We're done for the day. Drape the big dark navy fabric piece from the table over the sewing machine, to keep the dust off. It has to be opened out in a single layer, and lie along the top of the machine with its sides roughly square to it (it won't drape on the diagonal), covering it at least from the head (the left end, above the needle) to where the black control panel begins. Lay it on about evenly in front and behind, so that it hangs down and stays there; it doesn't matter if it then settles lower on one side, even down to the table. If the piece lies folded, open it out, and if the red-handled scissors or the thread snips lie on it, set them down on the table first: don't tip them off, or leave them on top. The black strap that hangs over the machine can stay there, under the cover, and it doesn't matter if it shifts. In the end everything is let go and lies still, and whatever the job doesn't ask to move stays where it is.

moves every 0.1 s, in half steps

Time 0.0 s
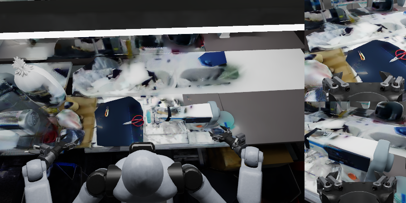C559 R602766357467557575591497542090e605739216 L375764343524557579596500471090e390737201

L502500504e496498504
L507502515500504500500e483496511
L518506531498512500500e462490525
L527510546498516502500e445482540
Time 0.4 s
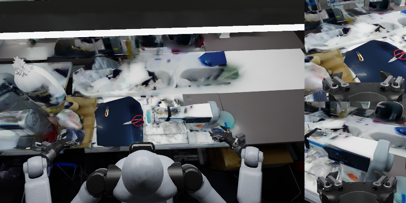C559 R602766357467557575591497542090e605739216 L377765347528557577594501466090e385736205

L536514559496520502500e432476555
L547520567494524502500e423472571
L557526576494528502500e418468586
L569532581494530504500e419464601
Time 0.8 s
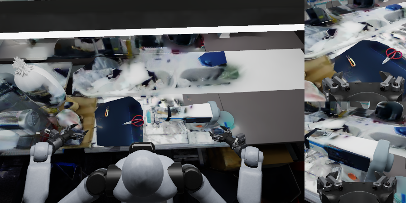C559 R602766357467557575591497542090e605739216 L385768360538560571588501452090e372731217

L578540582492532505500e422460617
L591546581490534505500e427456631
L599552577489534507500e438454644
L605558572489534509500e451454653
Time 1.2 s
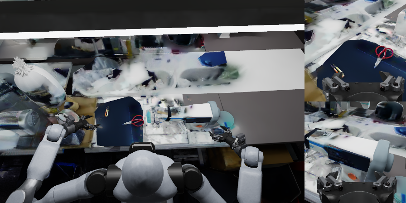C559 R602766357467557575591497542090e605739216 L406778378551566555572501431090e357721247

L612562562487536509500e467454660
L611568552487534509500e483456661
L611570546489532511500e499462658
L610570536489532513500e515462655
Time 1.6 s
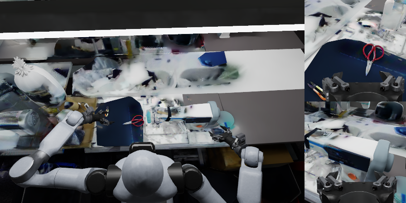C559 R602766357467557575591497542090e605739216 L429791388557574536553500415090e354713278

L604566529491530513500e528464648
L597562521493528514500e537470633
L585562512495526514500e544474619
L578556507495524512500e547478604
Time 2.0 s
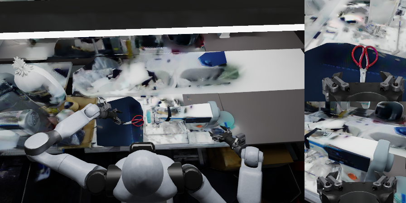C559 R602766357467557575591497542090e605739216 L447801392556579523537500407090e360707303

L564550502495520512500e546484587
L552538502497514508500e539488567
L538528501498510506500e531492548
L520520499500506504500e518496527
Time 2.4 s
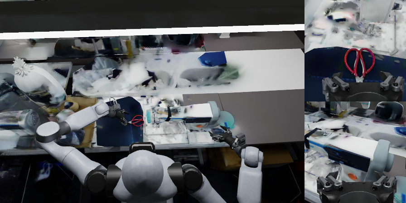C559 R602766357467557575591497542090e605739216 L458809392553583515526500403090e368705317

L508508501e507498511
L500504498
hold
hold
hold
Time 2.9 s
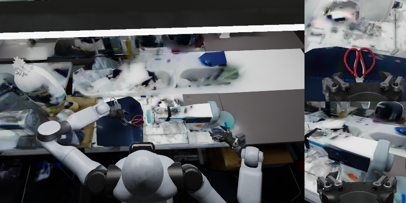C559 R602766357467557575591497542090e605739216 L459810392553584515526501403090e369705318

L502520500500500500470
L500536500500500500470
L496544496498500502478
L494538498498500502494
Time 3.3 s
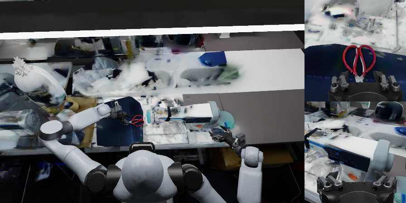C559 R602766357467557575591497542090e605739216 L459816392553584514526500403061e370706320

L498526500
L496522500
L498518502
L498518500
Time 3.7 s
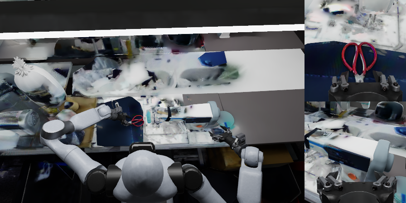C559 R602766357467557575591497542090e605739216 L459820392553584514526500403060e371708321

L498516500
L496514500
L496512500
L498512500
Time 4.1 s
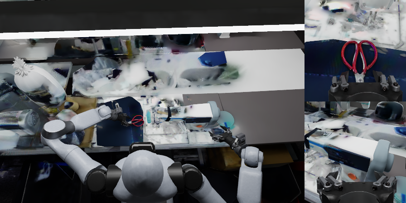C559 R602766357467557575591497542090e605739216 L459822392553584514526500403060e371709322

L498512500
L498508500500500500460
L498504502500500500460
L498502502500500500460
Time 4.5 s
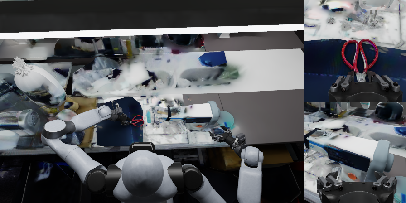C559 R602766357467557575591497542090e605739216 L459823392553584514526500403033e371709322

L498502500500500500468
L498502500500500500468
L498502500500500500468
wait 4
L498452500
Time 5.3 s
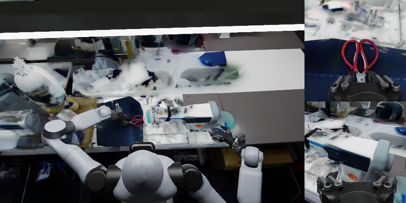C559 R602766357467557575591497542090e605739216 L458822392553584513526499403033e371709322

L498404500
L505418508
L510464507
L504498496
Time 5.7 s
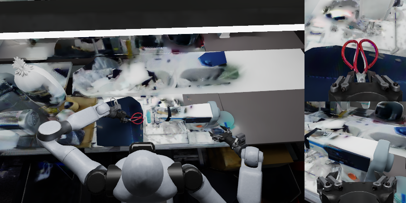C559 R602766357467557575591497542090e605739216 L458811392553584514526500403033e369705319

L502498498
hold
L502496500
L502496500
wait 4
L502498472500496500490
L504494442500494500490
L510492420500494500490
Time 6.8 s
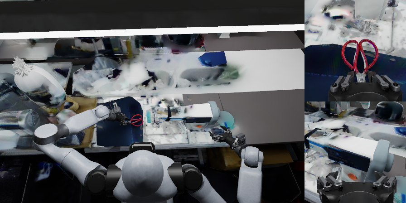C559 R602766357467557575591497542090e605739216 L458811388552584516529500404033e367705314

L520492421500492500490
L526492422498492498490
L530494422498492498490
L537496428500490500490
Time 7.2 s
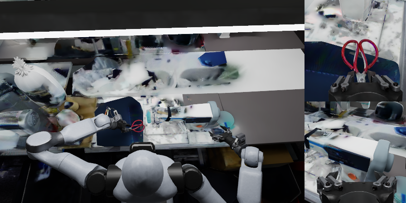C559 R602766357467557575591497542090e605739216 L461809374551584520536501407033e361706305

L549496431500490498490e500490496
L555496434498492498490e507486511
L558500444498492500490
L568502451500490500490
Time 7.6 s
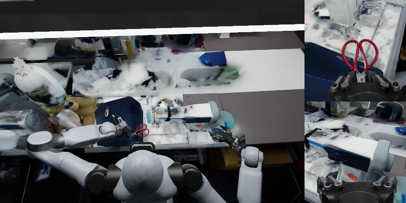C559 R602766357467557575591497542090e605739216 L472809362548584526546501411033e363705307

L572502451500490500490
L575502457498492500490e545490575
L576504467498492498490e560488588
L574504475500490500490
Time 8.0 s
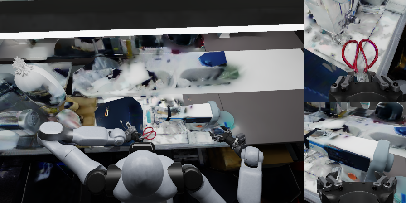C559 R602766357467557575591497542090e605739216 L486809356546584530554501416033e372705321

L575504481500488500490
L583498488500490498490
L581496494500490498490
L578494501500488500490e587516572
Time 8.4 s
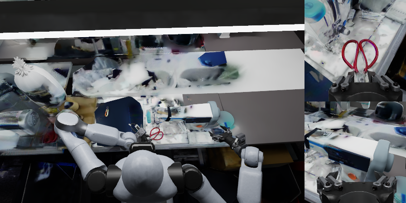C559 R602766357467557575591497542090e605739216 L500809354542584534562501422033e386709337

L580492506500486500490e592516567
L582490510500488498490
L579502512500488498490
L575512515500486498490
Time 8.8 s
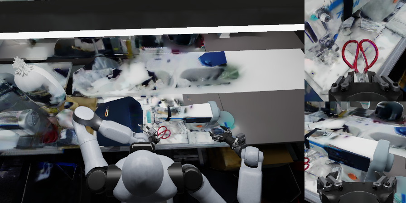C559 R602766357467557575591497542090e605739216 L515809356539584538570501428033e404713348

L573518513500486498490
L559532514500486498490
L543540511500488498490
L530542508500490500490
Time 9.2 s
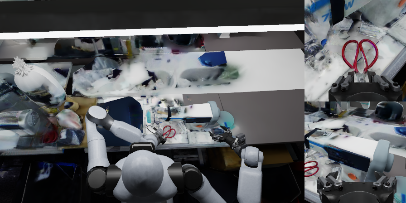C559 R602766357467557575591497542090e605739216 L525815359535584542576500435033e417721353

L524534506500492500490
L520526505500494500490
L514520505500496500490e528506506
L510518503e520500503
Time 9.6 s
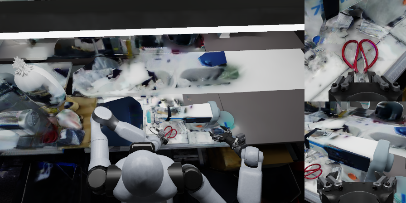C559 R602766357467557575591497542090e605739216 L528819360534584543578500438033e423724354

L504516500
L502514500
L504512498
L504512498
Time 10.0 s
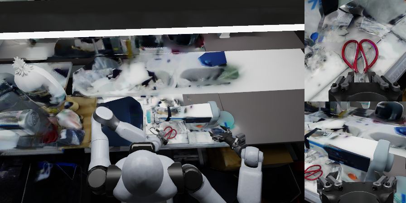C559 R602766357467557575591497542090e605739216 L528822360533584543579501438033e424725355

L504510498
L504510498
L506510498
L504508498
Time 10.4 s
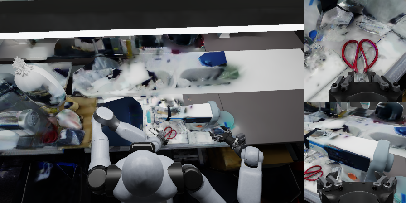C559 R602766357467557575591497542090e605739216 L528824360533584543579501438033e424726355

L504504498e508496503
L504502498e508494503
L504500500
hold
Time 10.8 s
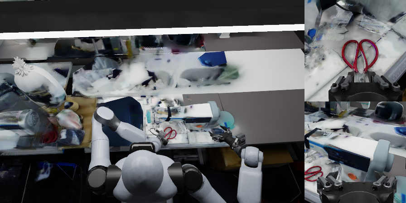C559 R602766357467557575591497542090e605739216 L528824360534584543578500438033e425725355

L504498500
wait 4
L500500500500500500516
L500500500500500500516
L500500500500500500514
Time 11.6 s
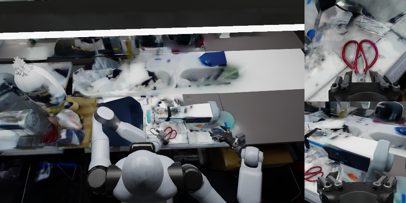C559 R602766357467557575591497542090e605739216 L528824360534584543578500438045e425725355

hold
hold
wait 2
L500452500
L500404500
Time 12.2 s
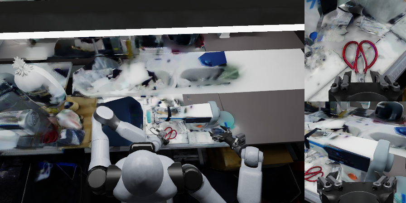C559 R602766357467557575591497542090e605739216 L528819360533584543579500438047e425723355

L504422504
L502472502
L496502498
L496502498
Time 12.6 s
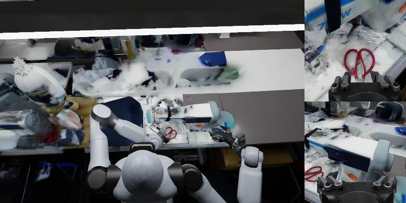C559 R602766357467557575591497542090e605739216 L529812360534583543578500438047e423718355

hold
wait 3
L470496492500494500500
L443490484498490500500
L429486477498490500500
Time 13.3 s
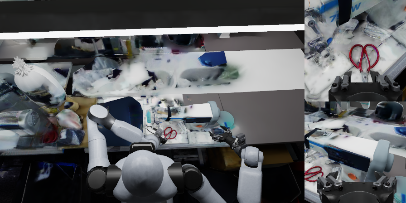C559 R602766357467557575591497542090e605739216 L523812359532584544581500441047e419718354

L453488485
L455490485500494500500
L441488488498492500500
L429486487498490500500
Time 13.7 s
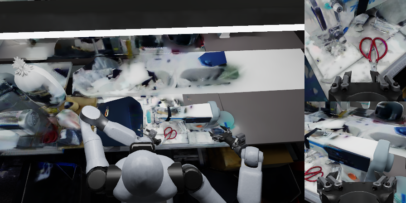C559 R602766357467557575591497542090e605739216 L509809355529585545584500446047e408715350

L453490491500494500500e469470486
L452492493500494500500e469466484
L438490498500492500500
L426492499498488500500
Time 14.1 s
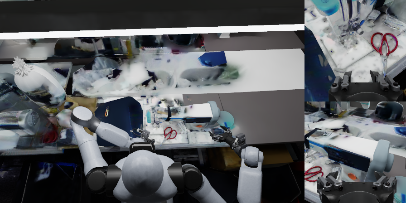C559 R602766357467557575591497542090e605739216 L497808354526585546587499452047e399710346

L452494499500492500500
L452494505500494500500
L439494510500492500500
L427492515500488500500e434474447
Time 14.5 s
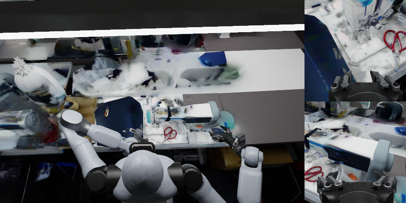C559 R602766357467557575591497542090e605739216 L485807355523585547590499457047e388708338

L451494509500494500500e458478465
L453496517500494502500
L442496524500492500500
L430496531500488500500
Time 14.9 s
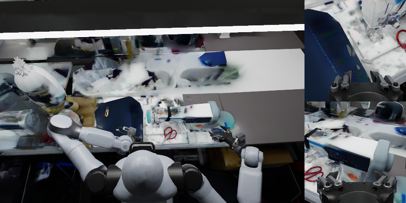C559 R602766357467557575591497542090e605739216 L474806358520586547592499462047e378704329

L450496523500492500500
L454496527500492500500
L443498534500490500500
L433498543500488502500
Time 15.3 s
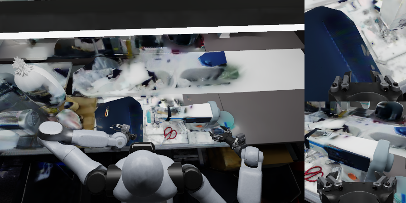C559 R602766357467557575591497542090e605739216 L463806363517587547595499467047e370703319

L454498531500492502500
L456498533500492500500
L447500538500490500500
L432500549500488500500
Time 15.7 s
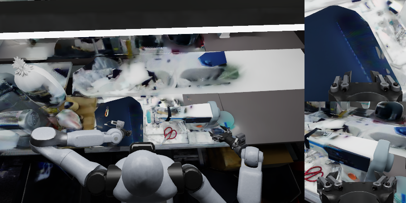C559 R602766357467557575591497542090e605739216 L455807369514587547596499472047e365703312

L455498535500492500500
L453498539502490500500
L449500543500490500500
L436502552500488502500
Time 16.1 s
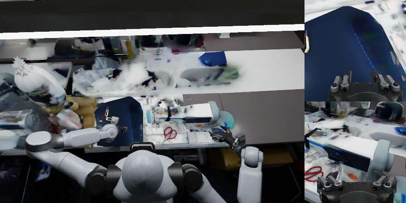C559 R602766357467557575591497542090e605739216 L445807375512587547598499478047e362703305

L455500537500492502500
L457502537500492500500
L451502545500490500500
L436502554500488502500
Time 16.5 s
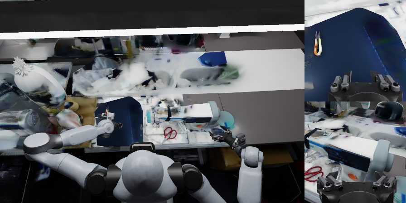C559 R602766357467557575591497542090e605739216 L434808384508588547599499485047e361703303

L457500539500492500500
L457500541500492500500
L451502547500490500500
L440502558502488502500
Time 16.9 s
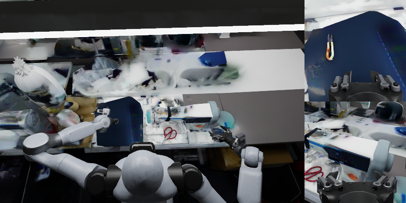C559 R602766357467557575591497542090e605739216 L425809392505588547600499491047e361703302

L461500541500492502500
L463502540500492500500
L456504549500492500500
L446504554500490502500e513486521
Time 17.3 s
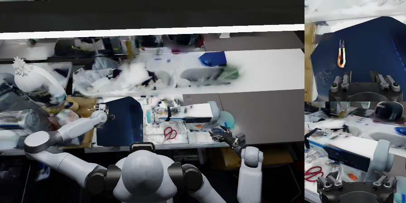C559 R602766357467557575591497542090e605739216 L416810400502589546600500497047e362703304

L461502541500492500500e513484519
L465500536500494500500
L470500534500494502500
L472498532500494502500
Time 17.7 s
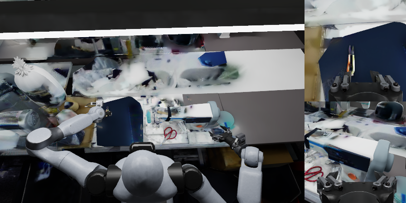C559 R602766357467557575591497542090e605739216 L410810407499589546600500502047e363701307

L480502525
L483502521500496500500
L487500517
L491498515
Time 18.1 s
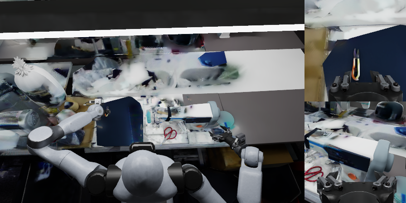C559 R602766357467557575591497542090e605739216 L406811410498589545600500504047e364700309

L493498514e509484513
L493500512502498500500e511482513
L491498511
L493498510
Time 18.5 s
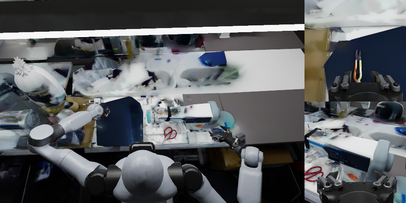C559 R602766357467557575591497542090e605739216 L405811411498589546600500505047e365699310

L493496512
L495498510
L498498506
L502498504e507490509
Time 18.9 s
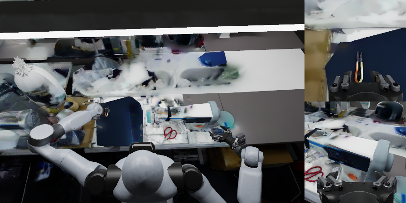C559 R602766357467557575591497542090e605739216 L404811412498589546600500505047e366698311

Le507492509
L500496506
L500496504
hold
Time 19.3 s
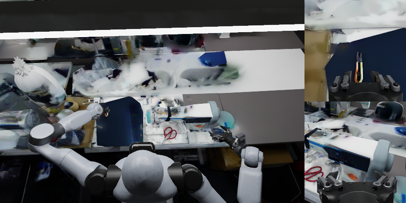C559 R602766357467557575591497542090e605739216 L404811413498589546600500505047e366697311

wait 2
L500520502500502500500
L500534504500506500500
L496542500498506502500
L496536500
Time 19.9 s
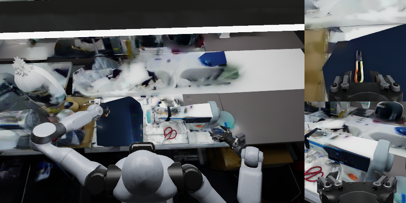C559 R602766357467557575591497542090e605739216 L404816413499589546600500502047e367699313

L498524500498504500500
L498520498
L496518500
L500518498
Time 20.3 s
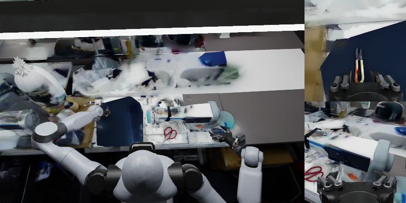C559 R602766357467557575591497542090e605739216 L404820414500589546600500500047e368700315

L500514498
L498514498e507496511
L498514500e507496511
L498512500
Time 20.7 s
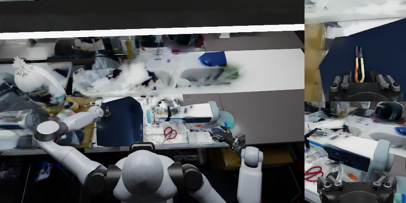C559 R602766357467557575591497542090e605739216 L404822413500589546600500500047e368700316

L500508502
L500506498500500500460
L500502500500500500460
L500502498500500500464
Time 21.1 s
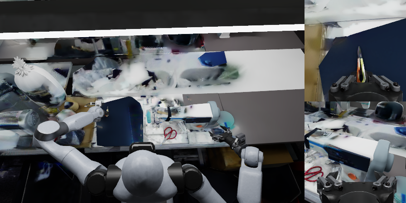C559 R602766357467557575591497542090e605739216 L404823414500589546600500500021e369700316

L500502498500500500480
L500502498500500500480
L500502498500500500480
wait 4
L498454500
L500404500
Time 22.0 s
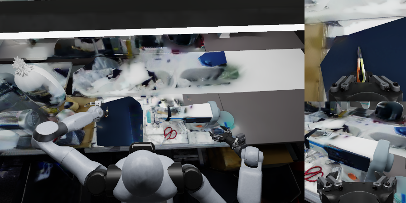C559 R602766357467557575591497542090e605739216 L403818412499590544600501500021e368699315

L503418510
L507464511
hold
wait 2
L521496479500506500490
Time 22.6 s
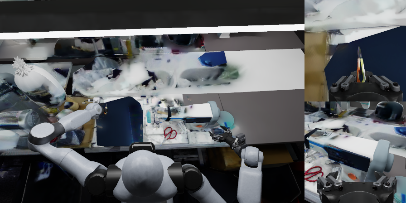C559 R602766357467557575591497542090e605739216 L404811413500589546600500500021e366696311

L545492459500514500490
L556492452500518500490
L556494452500518500490
L554494450500518500490
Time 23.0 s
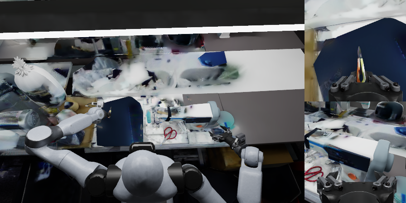C559 R602766357467557575591497542090e605739216 L413810405504589546599500490021e365696308

L554494452500518500490e499482488
L554494452500518500490e503478492
L556496452500520500490
L556496452500518500490
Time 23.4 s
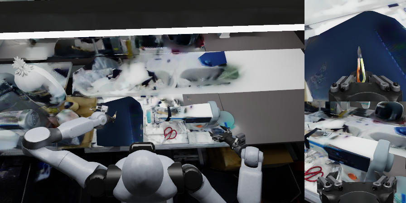C559 R602766357467557575591497542090e605739216 L425809394511589544597500476021e364693305

L554498452500516500490
L556498452500518500490
L553500454500518500490
L555500454500518500490e510484507
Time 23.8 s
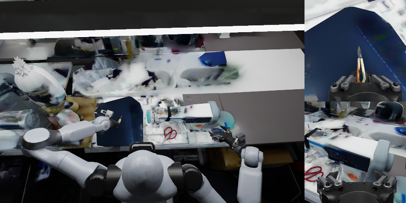C559 R602766357467557575591497542090e605739216 L434809385515589543594500466021e364693305

L558500452500518500490e511482513
L555500454500518500490
L555502456500518500490
L559502454500520500490
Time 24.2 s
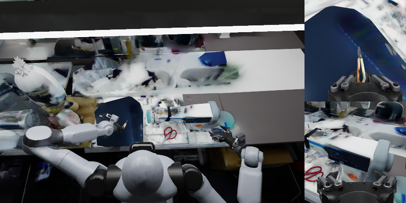C559 R602766357467557575591497542090e605739216 L446810375521589540588500453021e366690308

L559502454500518500490
L561500458500518500490
L565498460500520500490
L563496462500518498490
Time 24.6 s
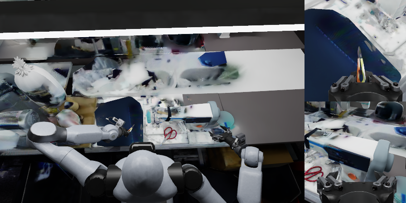C559 R602766357467557575591497542090e605739216 L458809367526589537582500443021e370689313

L565494464500518498490
L567492465502520500490
L566490469502518500490
L568494469500518500490
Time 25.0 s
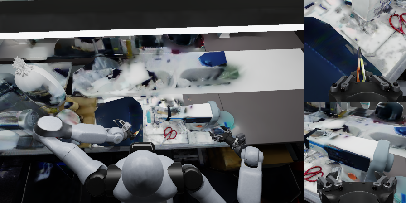C559 R602766357467557575591497542090e605739216 L471808360530589534574501433021e376688321

L572496473500518500490
L568498475500518500490
L568510479500518500490
L569524483500520498490
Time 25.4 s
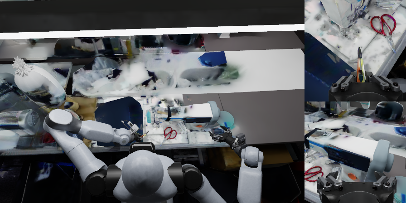C559 R602766357467557575591497542090e605739216 L484809355534589530565501424021e385688331

L563528486500518498490
L551534494500514500490
L542536499500514500490
L534536500500512500490
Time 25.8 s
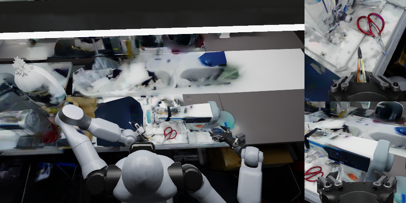C559 R602766357467557575591497542090e605739216 L493816354537589526557500418021e394692339

L528530502500508500490
L524524500500508500490
L518514501
L508512501
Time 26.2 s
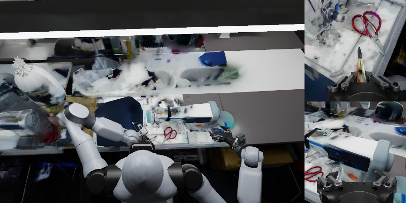C559 R602766357467557575591497542090e605739216 L497820354538589524553500415021e398695343

L504514502
L502516502
L502514500
L502512500
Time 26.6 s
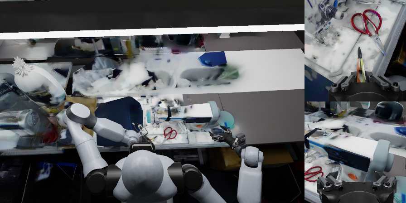C559 R602766357467557575591497542090e605739216 L497822354538589524553500415021e399697344

L502510500
L502510502
L502510502
L502506502
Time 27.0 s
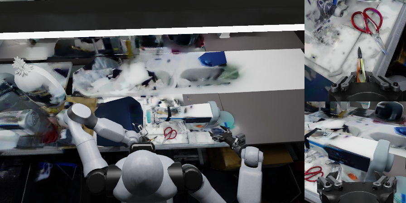C559 R602766357467557575591497542090e605739216 L497824354538589524553500415021e400698344

hold
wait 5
L502500500500500500516
L500500500500500500516
L500500500500500500514
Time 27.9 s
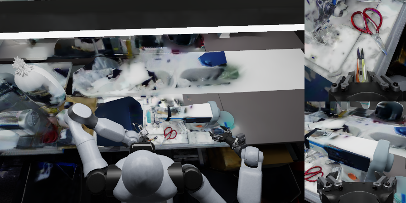C559 R602766357467557575591497542090e605739216 L497824354538589524553500415033e400698345

hold
hold
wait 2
L500452500
L500404500
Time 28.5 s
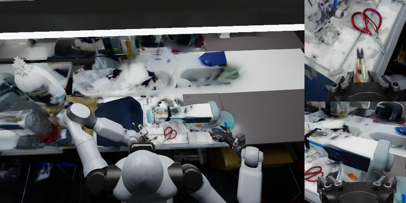C559 R602766357467557575591497542090e605739216 L497822353538590524553500415035e399696344

L506422504
L504470502
L498500496
hold
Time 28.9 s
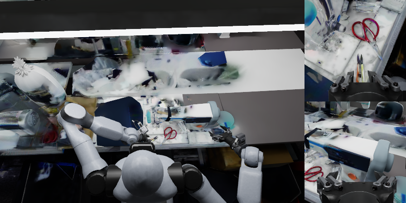C559 R602766357467557575591497542090e605739216 L498812354539589525553501415035e397690340

hold
L496498506e496496496
L486498525504500496500e491488489
L474496554510500495500e485478481
L455496577514500495500e480468475
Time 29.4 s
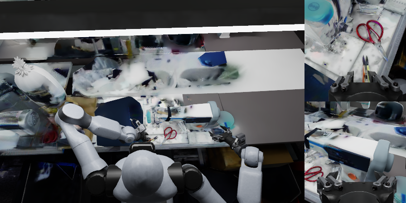C559 R602766357467557575591497542090e605739216 L495812360542587528552502414035e395687338

L440490590519502493500e476460466
L419486597523506494500e471454456
L402484589522512496500e467452450
L383482574520518499500e466452443
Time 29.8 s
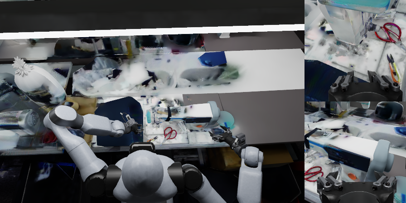C559 R602766357467557575591497542090e605739216 L480808376549579535544512411035e389678329

L364484551518524503500e466454437
L348490523514528507500e465456433
L336498491505530512500e467462432
L328506460499532516500e467468430
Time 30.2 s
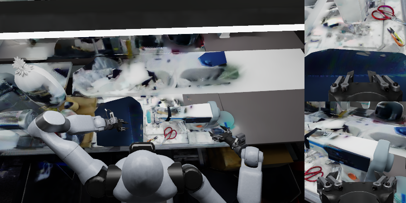C559 R602766357467557575591497542090e605739216 L452807376553580528521520404035e382670316

L326510434495532516500e469474432
L328516410489530517500e472480436
L337516396485528519500e476484442
L357514398483524517500e480490448
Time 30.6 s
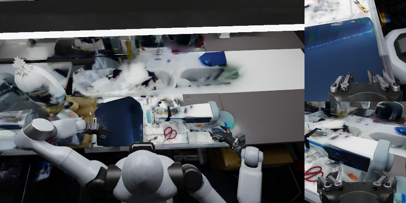C559 R602766357467557575591497542090e605739216 L420810356548587508496511401035e377667304

L380510405483520513500e483494459
L409506425487514509500e488498469
L445504456494508506500e493498481
L477502484e497500492
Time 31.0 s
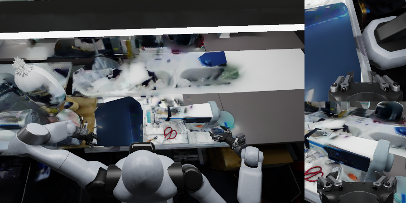C559 R602766357467557575591497542090e605739216 L404811343543590497486503401035e375666299

L494500498
hold
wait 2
R484504503498496502500e508492505
R435516506493482508500e527470518
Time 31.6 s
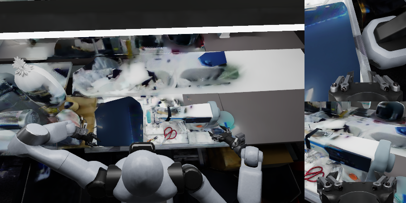C559 R599767358464557574590498545090e607737217 L404811343543590497486503401035e375666298

R371532505485466517500e551440538
R316550491476454526500e570418563
R280562463467446536500e578408588
R263566427459446543500e576412612
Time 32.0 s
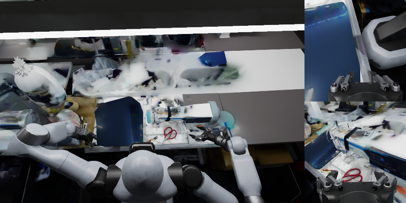C559 R561775354432556547568526568090e619723231 L404811343543590497486503401035e375666298

R267558397450450549500e569426629
R284544375444458552500e556446638
R317528371444468548500e541468633
R354512380449476541500e528486618
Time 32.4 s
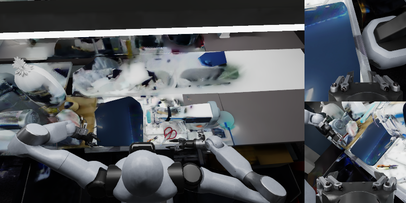C559 R520781331407536508532569565090e630713256 L404811343543590497486503401035e375666298

R394502404458484531500e516498593
R438500440473492518500e508504557
R476502474487496507500e502504522
R494500494
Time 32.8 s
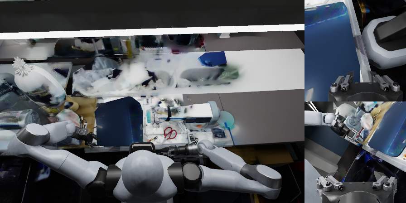C559 R509781321403526498520582554090e632713267 L404811343543590497486503401035e375666298

hold
hold
hold
R496502500e500502504
R488506501502494496500e502506522
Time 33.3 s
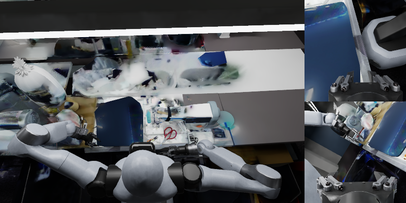C559 R509782321403526497520582554090e632714269 L404811343543590497486503401035e375666298

R476514504507488492500e503512546
R462520505511482491500e501518572
R454528505513476487500e497520594
R447534506517472483500e490518614
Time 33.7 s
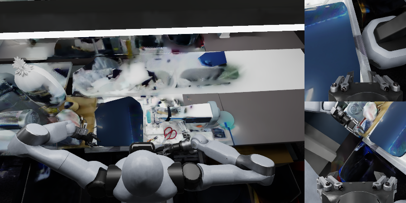C559 R500786322407534486518576562090e631717284 L404811343543590497486503401035e375666298

R443538510523468482500e479506631
R443544510526464478500e464496644
R445546512530464474500e450484647
R449548518536464470500e434468646
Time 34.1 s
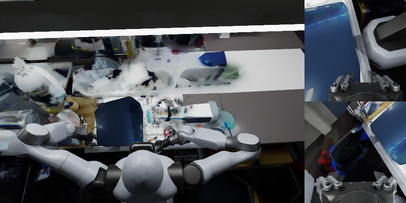C559 R489796324420553473512559579090e623715313 L404811343543590497486503401035e375666298

R454548523540462469500e418454641
R460546531542462469500e405442630
R465544538544464471500e394432615
R471540544546466471500e387426596
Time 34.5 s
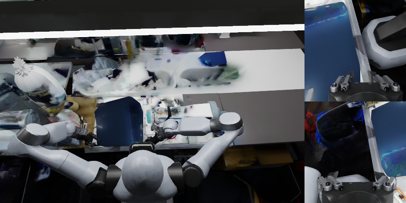C559 R481805330441577474499531595090e603704338 L404811343543590497486503401035e375666298

R477534548546468471500e384422576
R478526553546470475500e386424558
R482518553542474479500e393428541
R487514547537478481500e406438525
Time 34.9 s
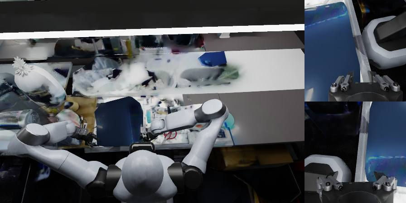C559 R477811340459591490483503598090e582690349 L404811343543590497486503401035e375666298

R489508541531482484500e421450516
R492504530523486490500e441462508
R496502522514492495500e466478504
R499502510506496498500e486492501
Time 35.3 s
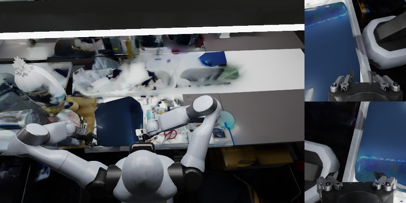C559 R476812345466594500474491596090e571683351 L404811343543590497486503401035e375666298

R500500504
hold
hold
hold
R498520500500500506460 L500520502500500500505
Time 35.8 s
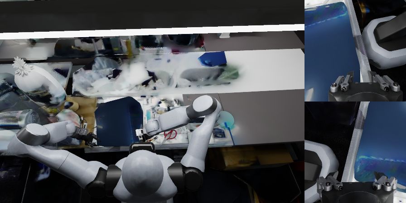C559 R475812345465594500474490596086e571683351 L404812343543590497486503401036e374667299

R498536500499500512460 L500536502502500500505
R504542496499500512460e506522506 L500540500
R504534498499500510478e502512504 L502532500
R506528498499500508491 L502526502e478528492
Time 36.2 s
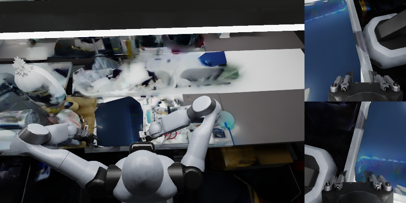C559 R475818345458591500474488596044e572687353 L404818343543590497486504401040e372671301

R504520500500500506500 L502520500e479526486
R502516502 L502516502
R500512502 L500512502
R500512502 L500512500
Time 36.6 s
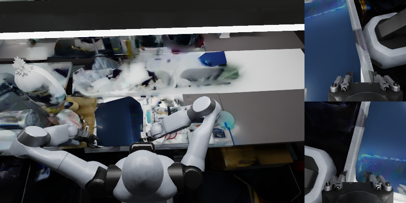C559 R476822345455590500474488596042e573690353 L404821343543590497486504401040e369675299

R500512500 L500512500
R498512500 L500512500
R498510500 L500510502
R500508500 L500510502e490512493
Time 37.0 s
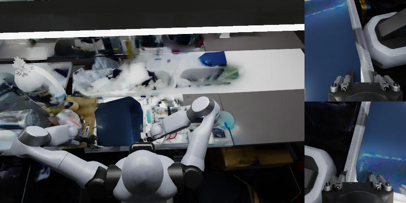C559 R476824345456590500474488596042e572691354 L404823343543590497486504401040e369677300

R500506500500500500460 L500506500502500500460e493510491
R500504500500500500460 L502504500502500500460
R498502500500500500470 L502500500500500500472
R500500500500500500489 L502500500500500500491
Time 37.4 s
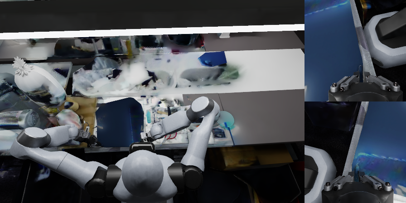C559 R476824345456590500474488596010e572692354 L404824343543590498486505401009e368678299

R500500500500500502491 L500500500500500500491
R500500500500502502491 L502500500500500500491
R500500500500502500491
hold
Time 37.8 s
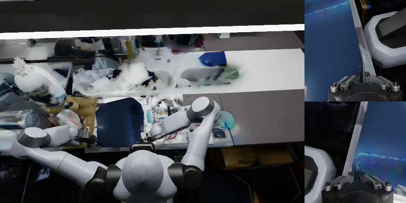C559 R476824345455589500475487596010e572692354 L404824343543590498486505401009e368678299

hold
hold
hold
R489454509512500503491 L493476508503496492491
R481410521522498504491 L487450517503492484491
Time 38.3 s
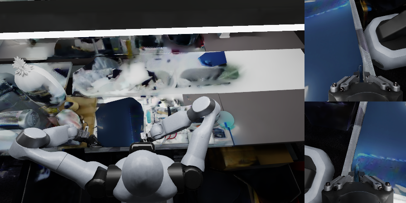C559 R475819346455589504475483595010e573689353 L404821344546589499487505401009e367677297

R472384528528498506491 L478434525505488482491
R472386532528498506491 L480430527507488482491e482496437
R472390534526500508491e501418456 L478426531507488484491e479502430
R471390542524502508491e497418452 L477420539509486485491
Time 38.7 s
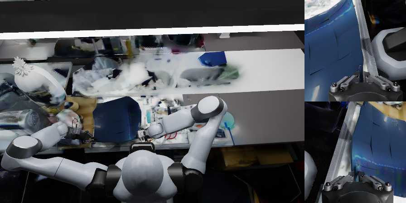C559 R470797354452585520476465591010e575674345 L400806349557582506497510401009e365676286

R473394548519504509491 L475416544511486487491
R472396554515506511491 L471418544511486489491e490502439
R474400560511508511491e509448455 L468416550513486491491e485510435
R471402568511508511491e499446456 L472414560515484491491
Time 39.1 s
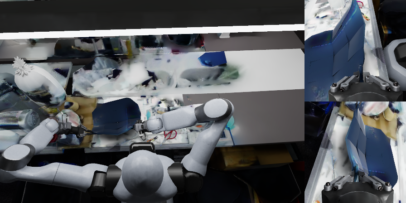C559 R465778364447579531483455588010e577664337 L396790358563576518508517402009e363675276

R471404574513506509491 L467414564516484495491
R471406574514506507492 L465418564516484497491e493510457
R469406576514506507492 L463416566516486499491e487520457
R466408578514504507492e478464472 L469412574518488497491
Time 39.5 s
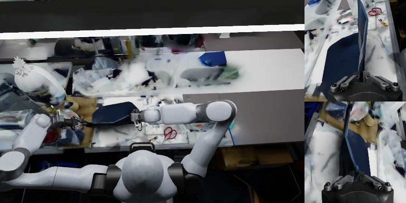C559 R459760378445574539488447584009e576657331 L390773370562572532518526405009e363676270

R466410580512504505492e470462474 L468410580520488501491
R470408582514504503492 L468416578518488503492
R474408582514506505492 L470414578516490505492e494510500
R476408583514506505492 L472414578516492505492e494512506
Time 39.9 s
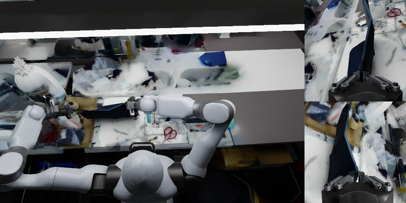C559 R453743393444569546492440580009e571652327 L384756386557569545525538411009e363676270

R484406581512504505492 L484412579518494501492
R492404580512504503492 L493412578516494499492
R511402575514506503492 L509412575514496499492
R523402570514506503492 L519410572514498499492
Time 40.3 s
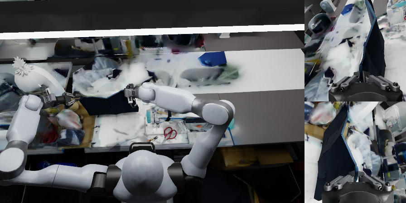C559 R453726407445565553494434575009e569649325 L385739401556563554528547416009e363675274

R519438543508504505492 L515446541508500501492
R509474521 L503482514
R502498502 L496504500
R502496502 L498504498
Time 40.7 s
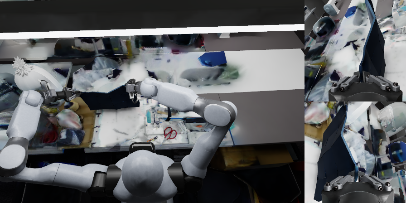C559 R455721410445563555496433574009e570649324 L386734405556562555528549417009e365673276

R502496504 L498502498
R502496504
R502496504
R502496502
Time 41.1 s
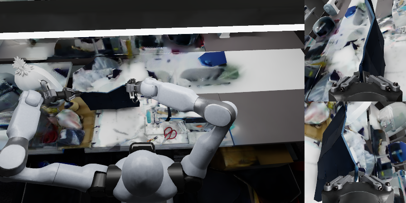C559 R455721410444563555497433574009e571649324 L386734405556562555528549417009e365673276

hold
hold
hold
hold
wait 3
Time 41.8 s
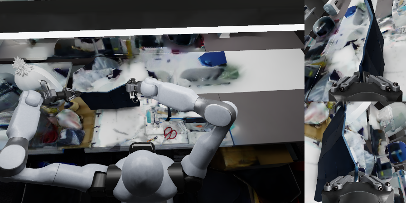C559 R455720410444562555497432574009e572649323 L386734405556562555528549417009e365673276

R527468516504502500492 L527468520502500498492
R556436532506502500492 L555436540506502496492
R582424534508504501492 L583422544506506498492
R592436527506506500492 L592434536504506498492
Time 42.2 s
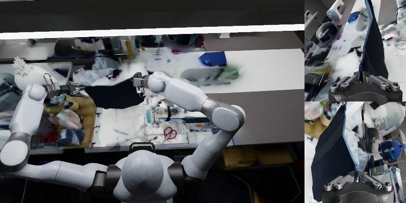C559 R467709416445560558498429571009e578648318 L397723411558559556528550418009e368668280

R585460514 L589458524500506500492
R576476507 L581476514498506500492
R572484505502502500492 L575482511498504498492
R544490503 L550488507
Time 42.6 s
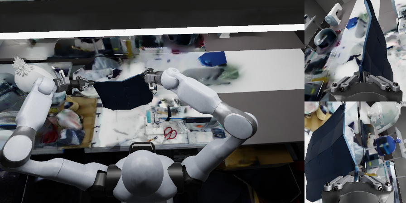C559 R482703418446559561500428569009e588650311 L412718414560559554526550417009e372663283

R544500499 L552496504496504500492
R558504498 L564500504494504500492
R578502503 L580496506496504500492
R546502499 L552498504
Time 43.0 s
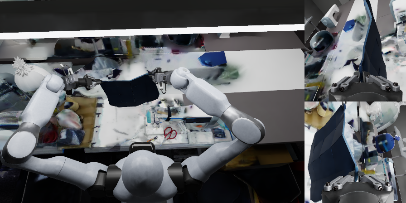C559 R494703419446558561500428569009e595653307 L424717415561560551524547415009e376659286

R546506497500500498492 L552502500498502500492
R558508496 L564506502496502500492
R576510501 L582506500494504500492
R546508499 L554504500
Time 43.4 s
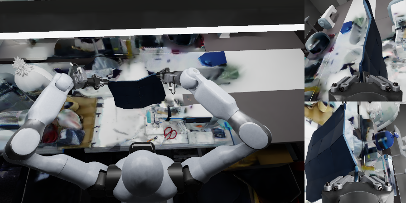C559 R505704419447558561499427569009e601656303 L435718415562561549524545414009e380656289

R546508499502500500492 L552504502
R558508500 L564504504498502500492
R576510503502502502492 L582506500
R546506501 L554504502
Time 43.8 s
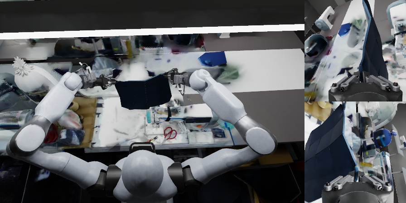C559 R517704420447557563500426567009e608661298 L447718415562562548523544413009e384653292

R546506497 L552502500498502502492
R556506496502498498492 L564502504
R576506503504502500492 L582500502
R548506501 L554502500
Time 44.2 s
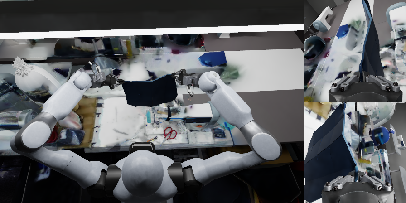C559 R528705420447555564500424565009e614667294 L459719416562563547522543413009e389650295

R548506495 L553502494498502500492
R559506490502500502492 L563500494
R577506491504502502492 L579500489498502502492
R547506493 L553502492
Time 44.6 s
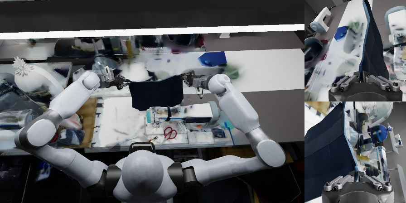C559 R540706419447553565501423564009e620674289 L470718414562564546522542412009e393648297

R539508481502500502492 L548504479498502502492
R550512467 L554506468496502502492
R561516462 L569504457496506502492
R534508474 L546500473
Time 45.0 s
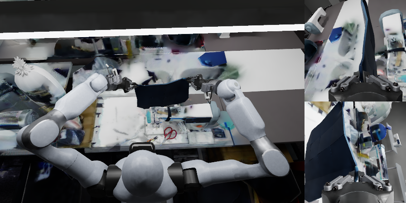C559 R550708414446552566501422563009e625683283 L479720409562566543520540411009e396645297

R523512463500498502492 L533502464498504502492
R526518446500496502492 L532506448496504502492
R530520438500494504492 L541508433496506504492
R515510461 L527504458
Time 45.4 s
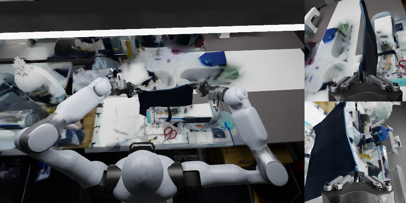C559 R556711405444552565501422563009e630700278 L485721400562568540517538409009e397643293

R509510459 L521504457498504502492
R512518439500496502492 L518510445498506504492
R507520428502494506492 L521510433498508504492
R501504454502496504492 L515504457
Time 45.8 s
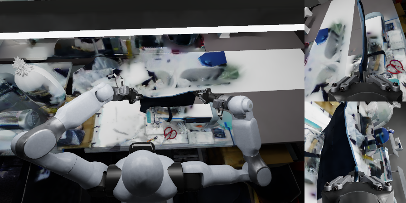C559 R560714394442551564501422563009e630733282 L489724388561570536512537408009e397642287

R499508452502496502492e486562493 L511504459498506504492
R504520440500496500492e483566479 L510508449498506506492
R505530428500496502492 L510508441500508506492
R503518454 L509506459502506504492
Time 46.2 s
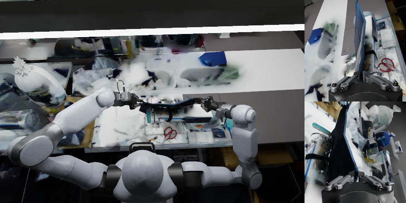C559 R561718383440549563501422562009e626747280 L490725379560573533507536407009e397641283

R499520456502498502492e489534463 L505510462500508504492
R500530442500496500492e488530441 L503516456500510506492
R501540432 L505520450502510506492
R501528454 L504512466502506504492
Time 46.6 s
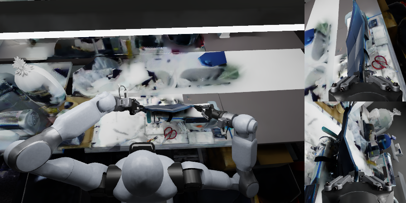C559 R561723373438548562500421561009e623755271 L490729371559575530500536407009e396641279

R499532458500498500492e486518443 L502518468500506506492
R498542450e481522426 L501526464499508508492
R498552440498498500492 L501534456499510510492
R497534460 L502522470500506506492
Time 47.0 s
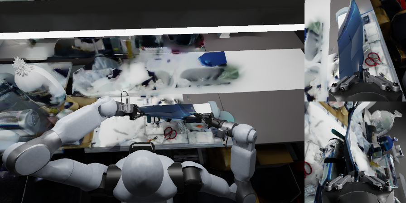C559 R561730364437547562500421561009e619760258 L490734364556579526494536407009e397640277

R496538466e480506440 L502526474499506508492
R495552458498496498492e471508422 L500534472501508512492
R496564450 L501542464501508514492
R496540468 L502528474499506510492
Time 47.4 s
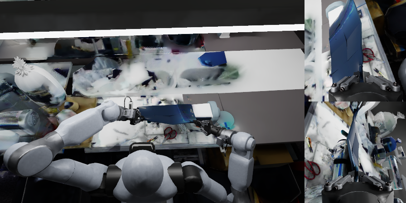C559 R561738357436548561499421561009e613763247 L490740359552582525488536407009e399639276

R496544472e472494436 L500532478499504512492
R494558468498498500492e466486415 L500540478501504514492
R495574462 L498552472501506516492
R496546476 L499536480499504510492
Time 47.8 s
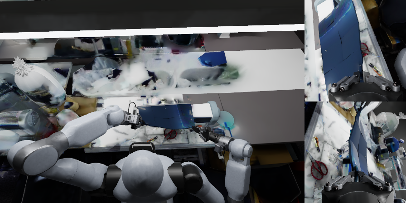C559 R561749351436548560498421561009e606764234 L490747355545586524482535408009e404637277

R493548481e478472442 L497536484499504512492
R493564481498496498492e473460428 L497546488501502516492
R492580473 L497556482499502518492
R493552481 L499538486499502510492
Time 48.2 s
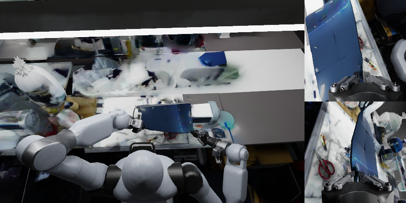C559 R560761347436548559497421561009e599760222 L489756352536590523477533408009e411634281

R491550489500500502492e481466457 L498536494501502510492
R490564493e481462455 L496546498503500514492
R489582485 L497556492503500518492e527500550
R491552491 L498536494501500512492e501508544
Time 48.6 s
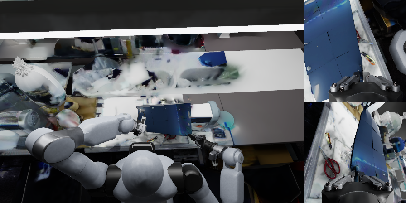C559 R559772346436548560498421561009e594758216 L488764351527593525474532409009e417633287

R492550503500502502492 L502530500503500508492
R491562513504502500492 L501534510507500511492
R489568515502502502492e474526498 L498540506507500513492
R491548509e486514499 L502528506505500508492e499514546
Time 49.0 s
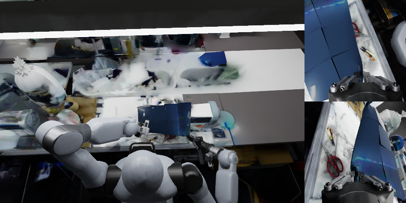C559 R558782349437546563499419558009e590762216 L487770352521593529472534410009e422633292

R493538512502502502492 L502520506506498506492e485518545
R495534520 L505516508506498502492
R495532520502502502492 L503514508506500504492
R495526516502502500492 L503512508506500504492
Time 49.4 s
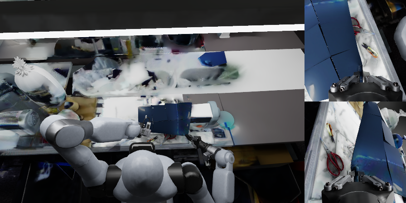C559 R557789353437543565501417556009e587767218 L487774354516593534471537412009e421636299

R493522510e498502500 L504508506e505506520
R493518508500500500492e504496500 L504508504504500502492e497508520
R496518504500500500492 L506506504
R496516504 L506504502
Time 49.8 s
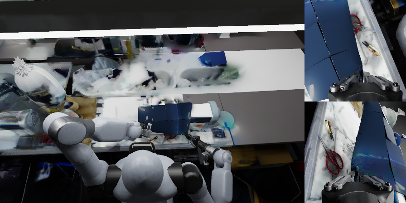C559 R557791356438542566502416555009e587768218 L487775355514592536471539412009e422637302

R496514502 L506504504502500500492
R496512502e508490499 L506504506
R496512502500500500492e510488497 L506504504504500500492
R496514502 L506502504
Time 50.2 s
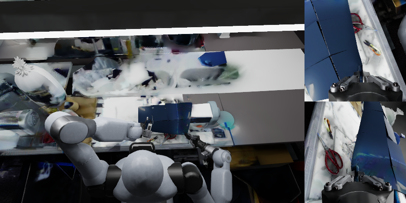C559 R556793357439541567503416554009e587768219 L487776356514592538471540413009e423637303

R494512498 L504502500
R496508496 L504500500
R496506496 L506500500
R496506496 L506500500
R496506496 L504500502
R496504496 L504500502
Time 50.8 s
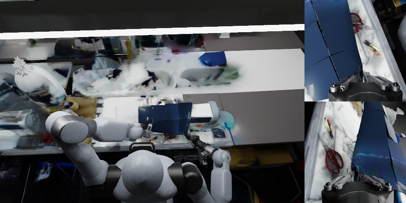C559 R556793357439541567503416554009e587768219 L487776356514592538471540413009e424637303

R496504496
R496504496
R498502498
hold
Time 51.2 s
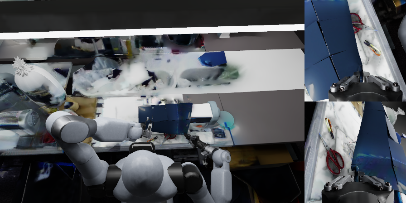C559 R556794357438542567503416555009e588768219 L487776356514592538471540413009e424637303

hold
hold
hold
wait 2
R498500500500500500533 L500498500500500500532
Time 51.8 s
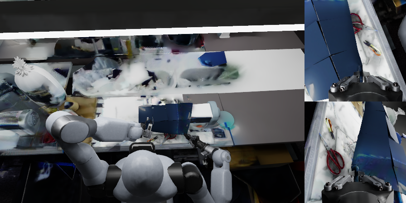C559 R556794357438542567503416555009e588768219 L487776356514591538471540413009e424637303

R498500500500500500533 L500500500500500500532
R502498502502502500526 L496502498500500502526
R506496504502502500509 L492504497500500504508
R504496502 L492502495
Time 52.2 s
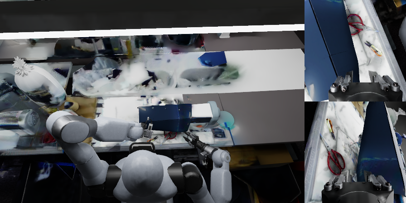C559 R555794356438542566502416555040e587768218 L488776356514591538471541414040e424637303

R504498502 L496502496
hold
hold
R509454487502502502500 L491456483490496497500
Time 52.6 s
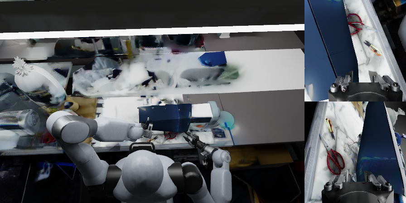C559 R556794357438542567502416555040e587768218 L487776356514591538470541414040e424637303

R518410471504502504500 L486410469482492495500
R521392463506502502540 L489376479486492493540
R523394463506504500540e507430456 L490378477488496493540e459486377
R514438477502502498540e504452470 L495424492496498496539e485490421
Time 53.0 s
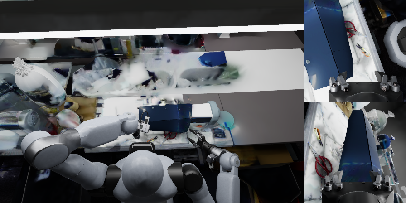C559 R560772350438536570507414551074e588757211 L484755348515596525475529408075e413634283

R503484492500500496522 L497470508502498498520
R498500498500500498510 L500498502500498500509
hold
hold
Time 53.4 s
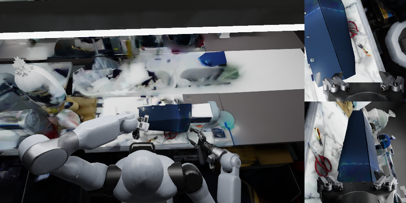C559 R560771349439537570506414551089e589756210 L484754348515595526476529407089e413633279

hold
hold
hold
hold
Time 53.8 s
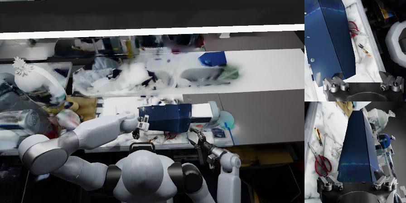C559 R560771349439537570506414551089e588756210 L484753348515595526476529407089e413633279

hold
hold
hold
hold
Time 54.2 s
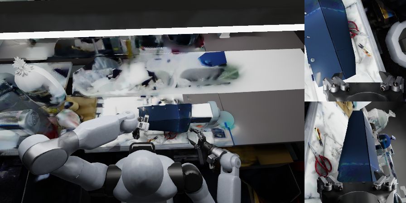C559 R560771349439537570506414551089e588756210 L484753348515595526476529407089e413633279

hold
hold
hold
hold
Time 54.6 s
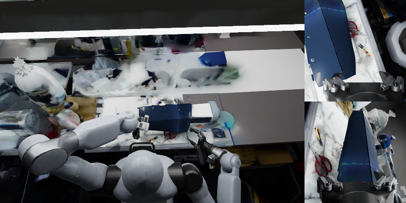C559 R560771349439537570506414551089e588756210 L484753348515595526476529407089e413633279

done
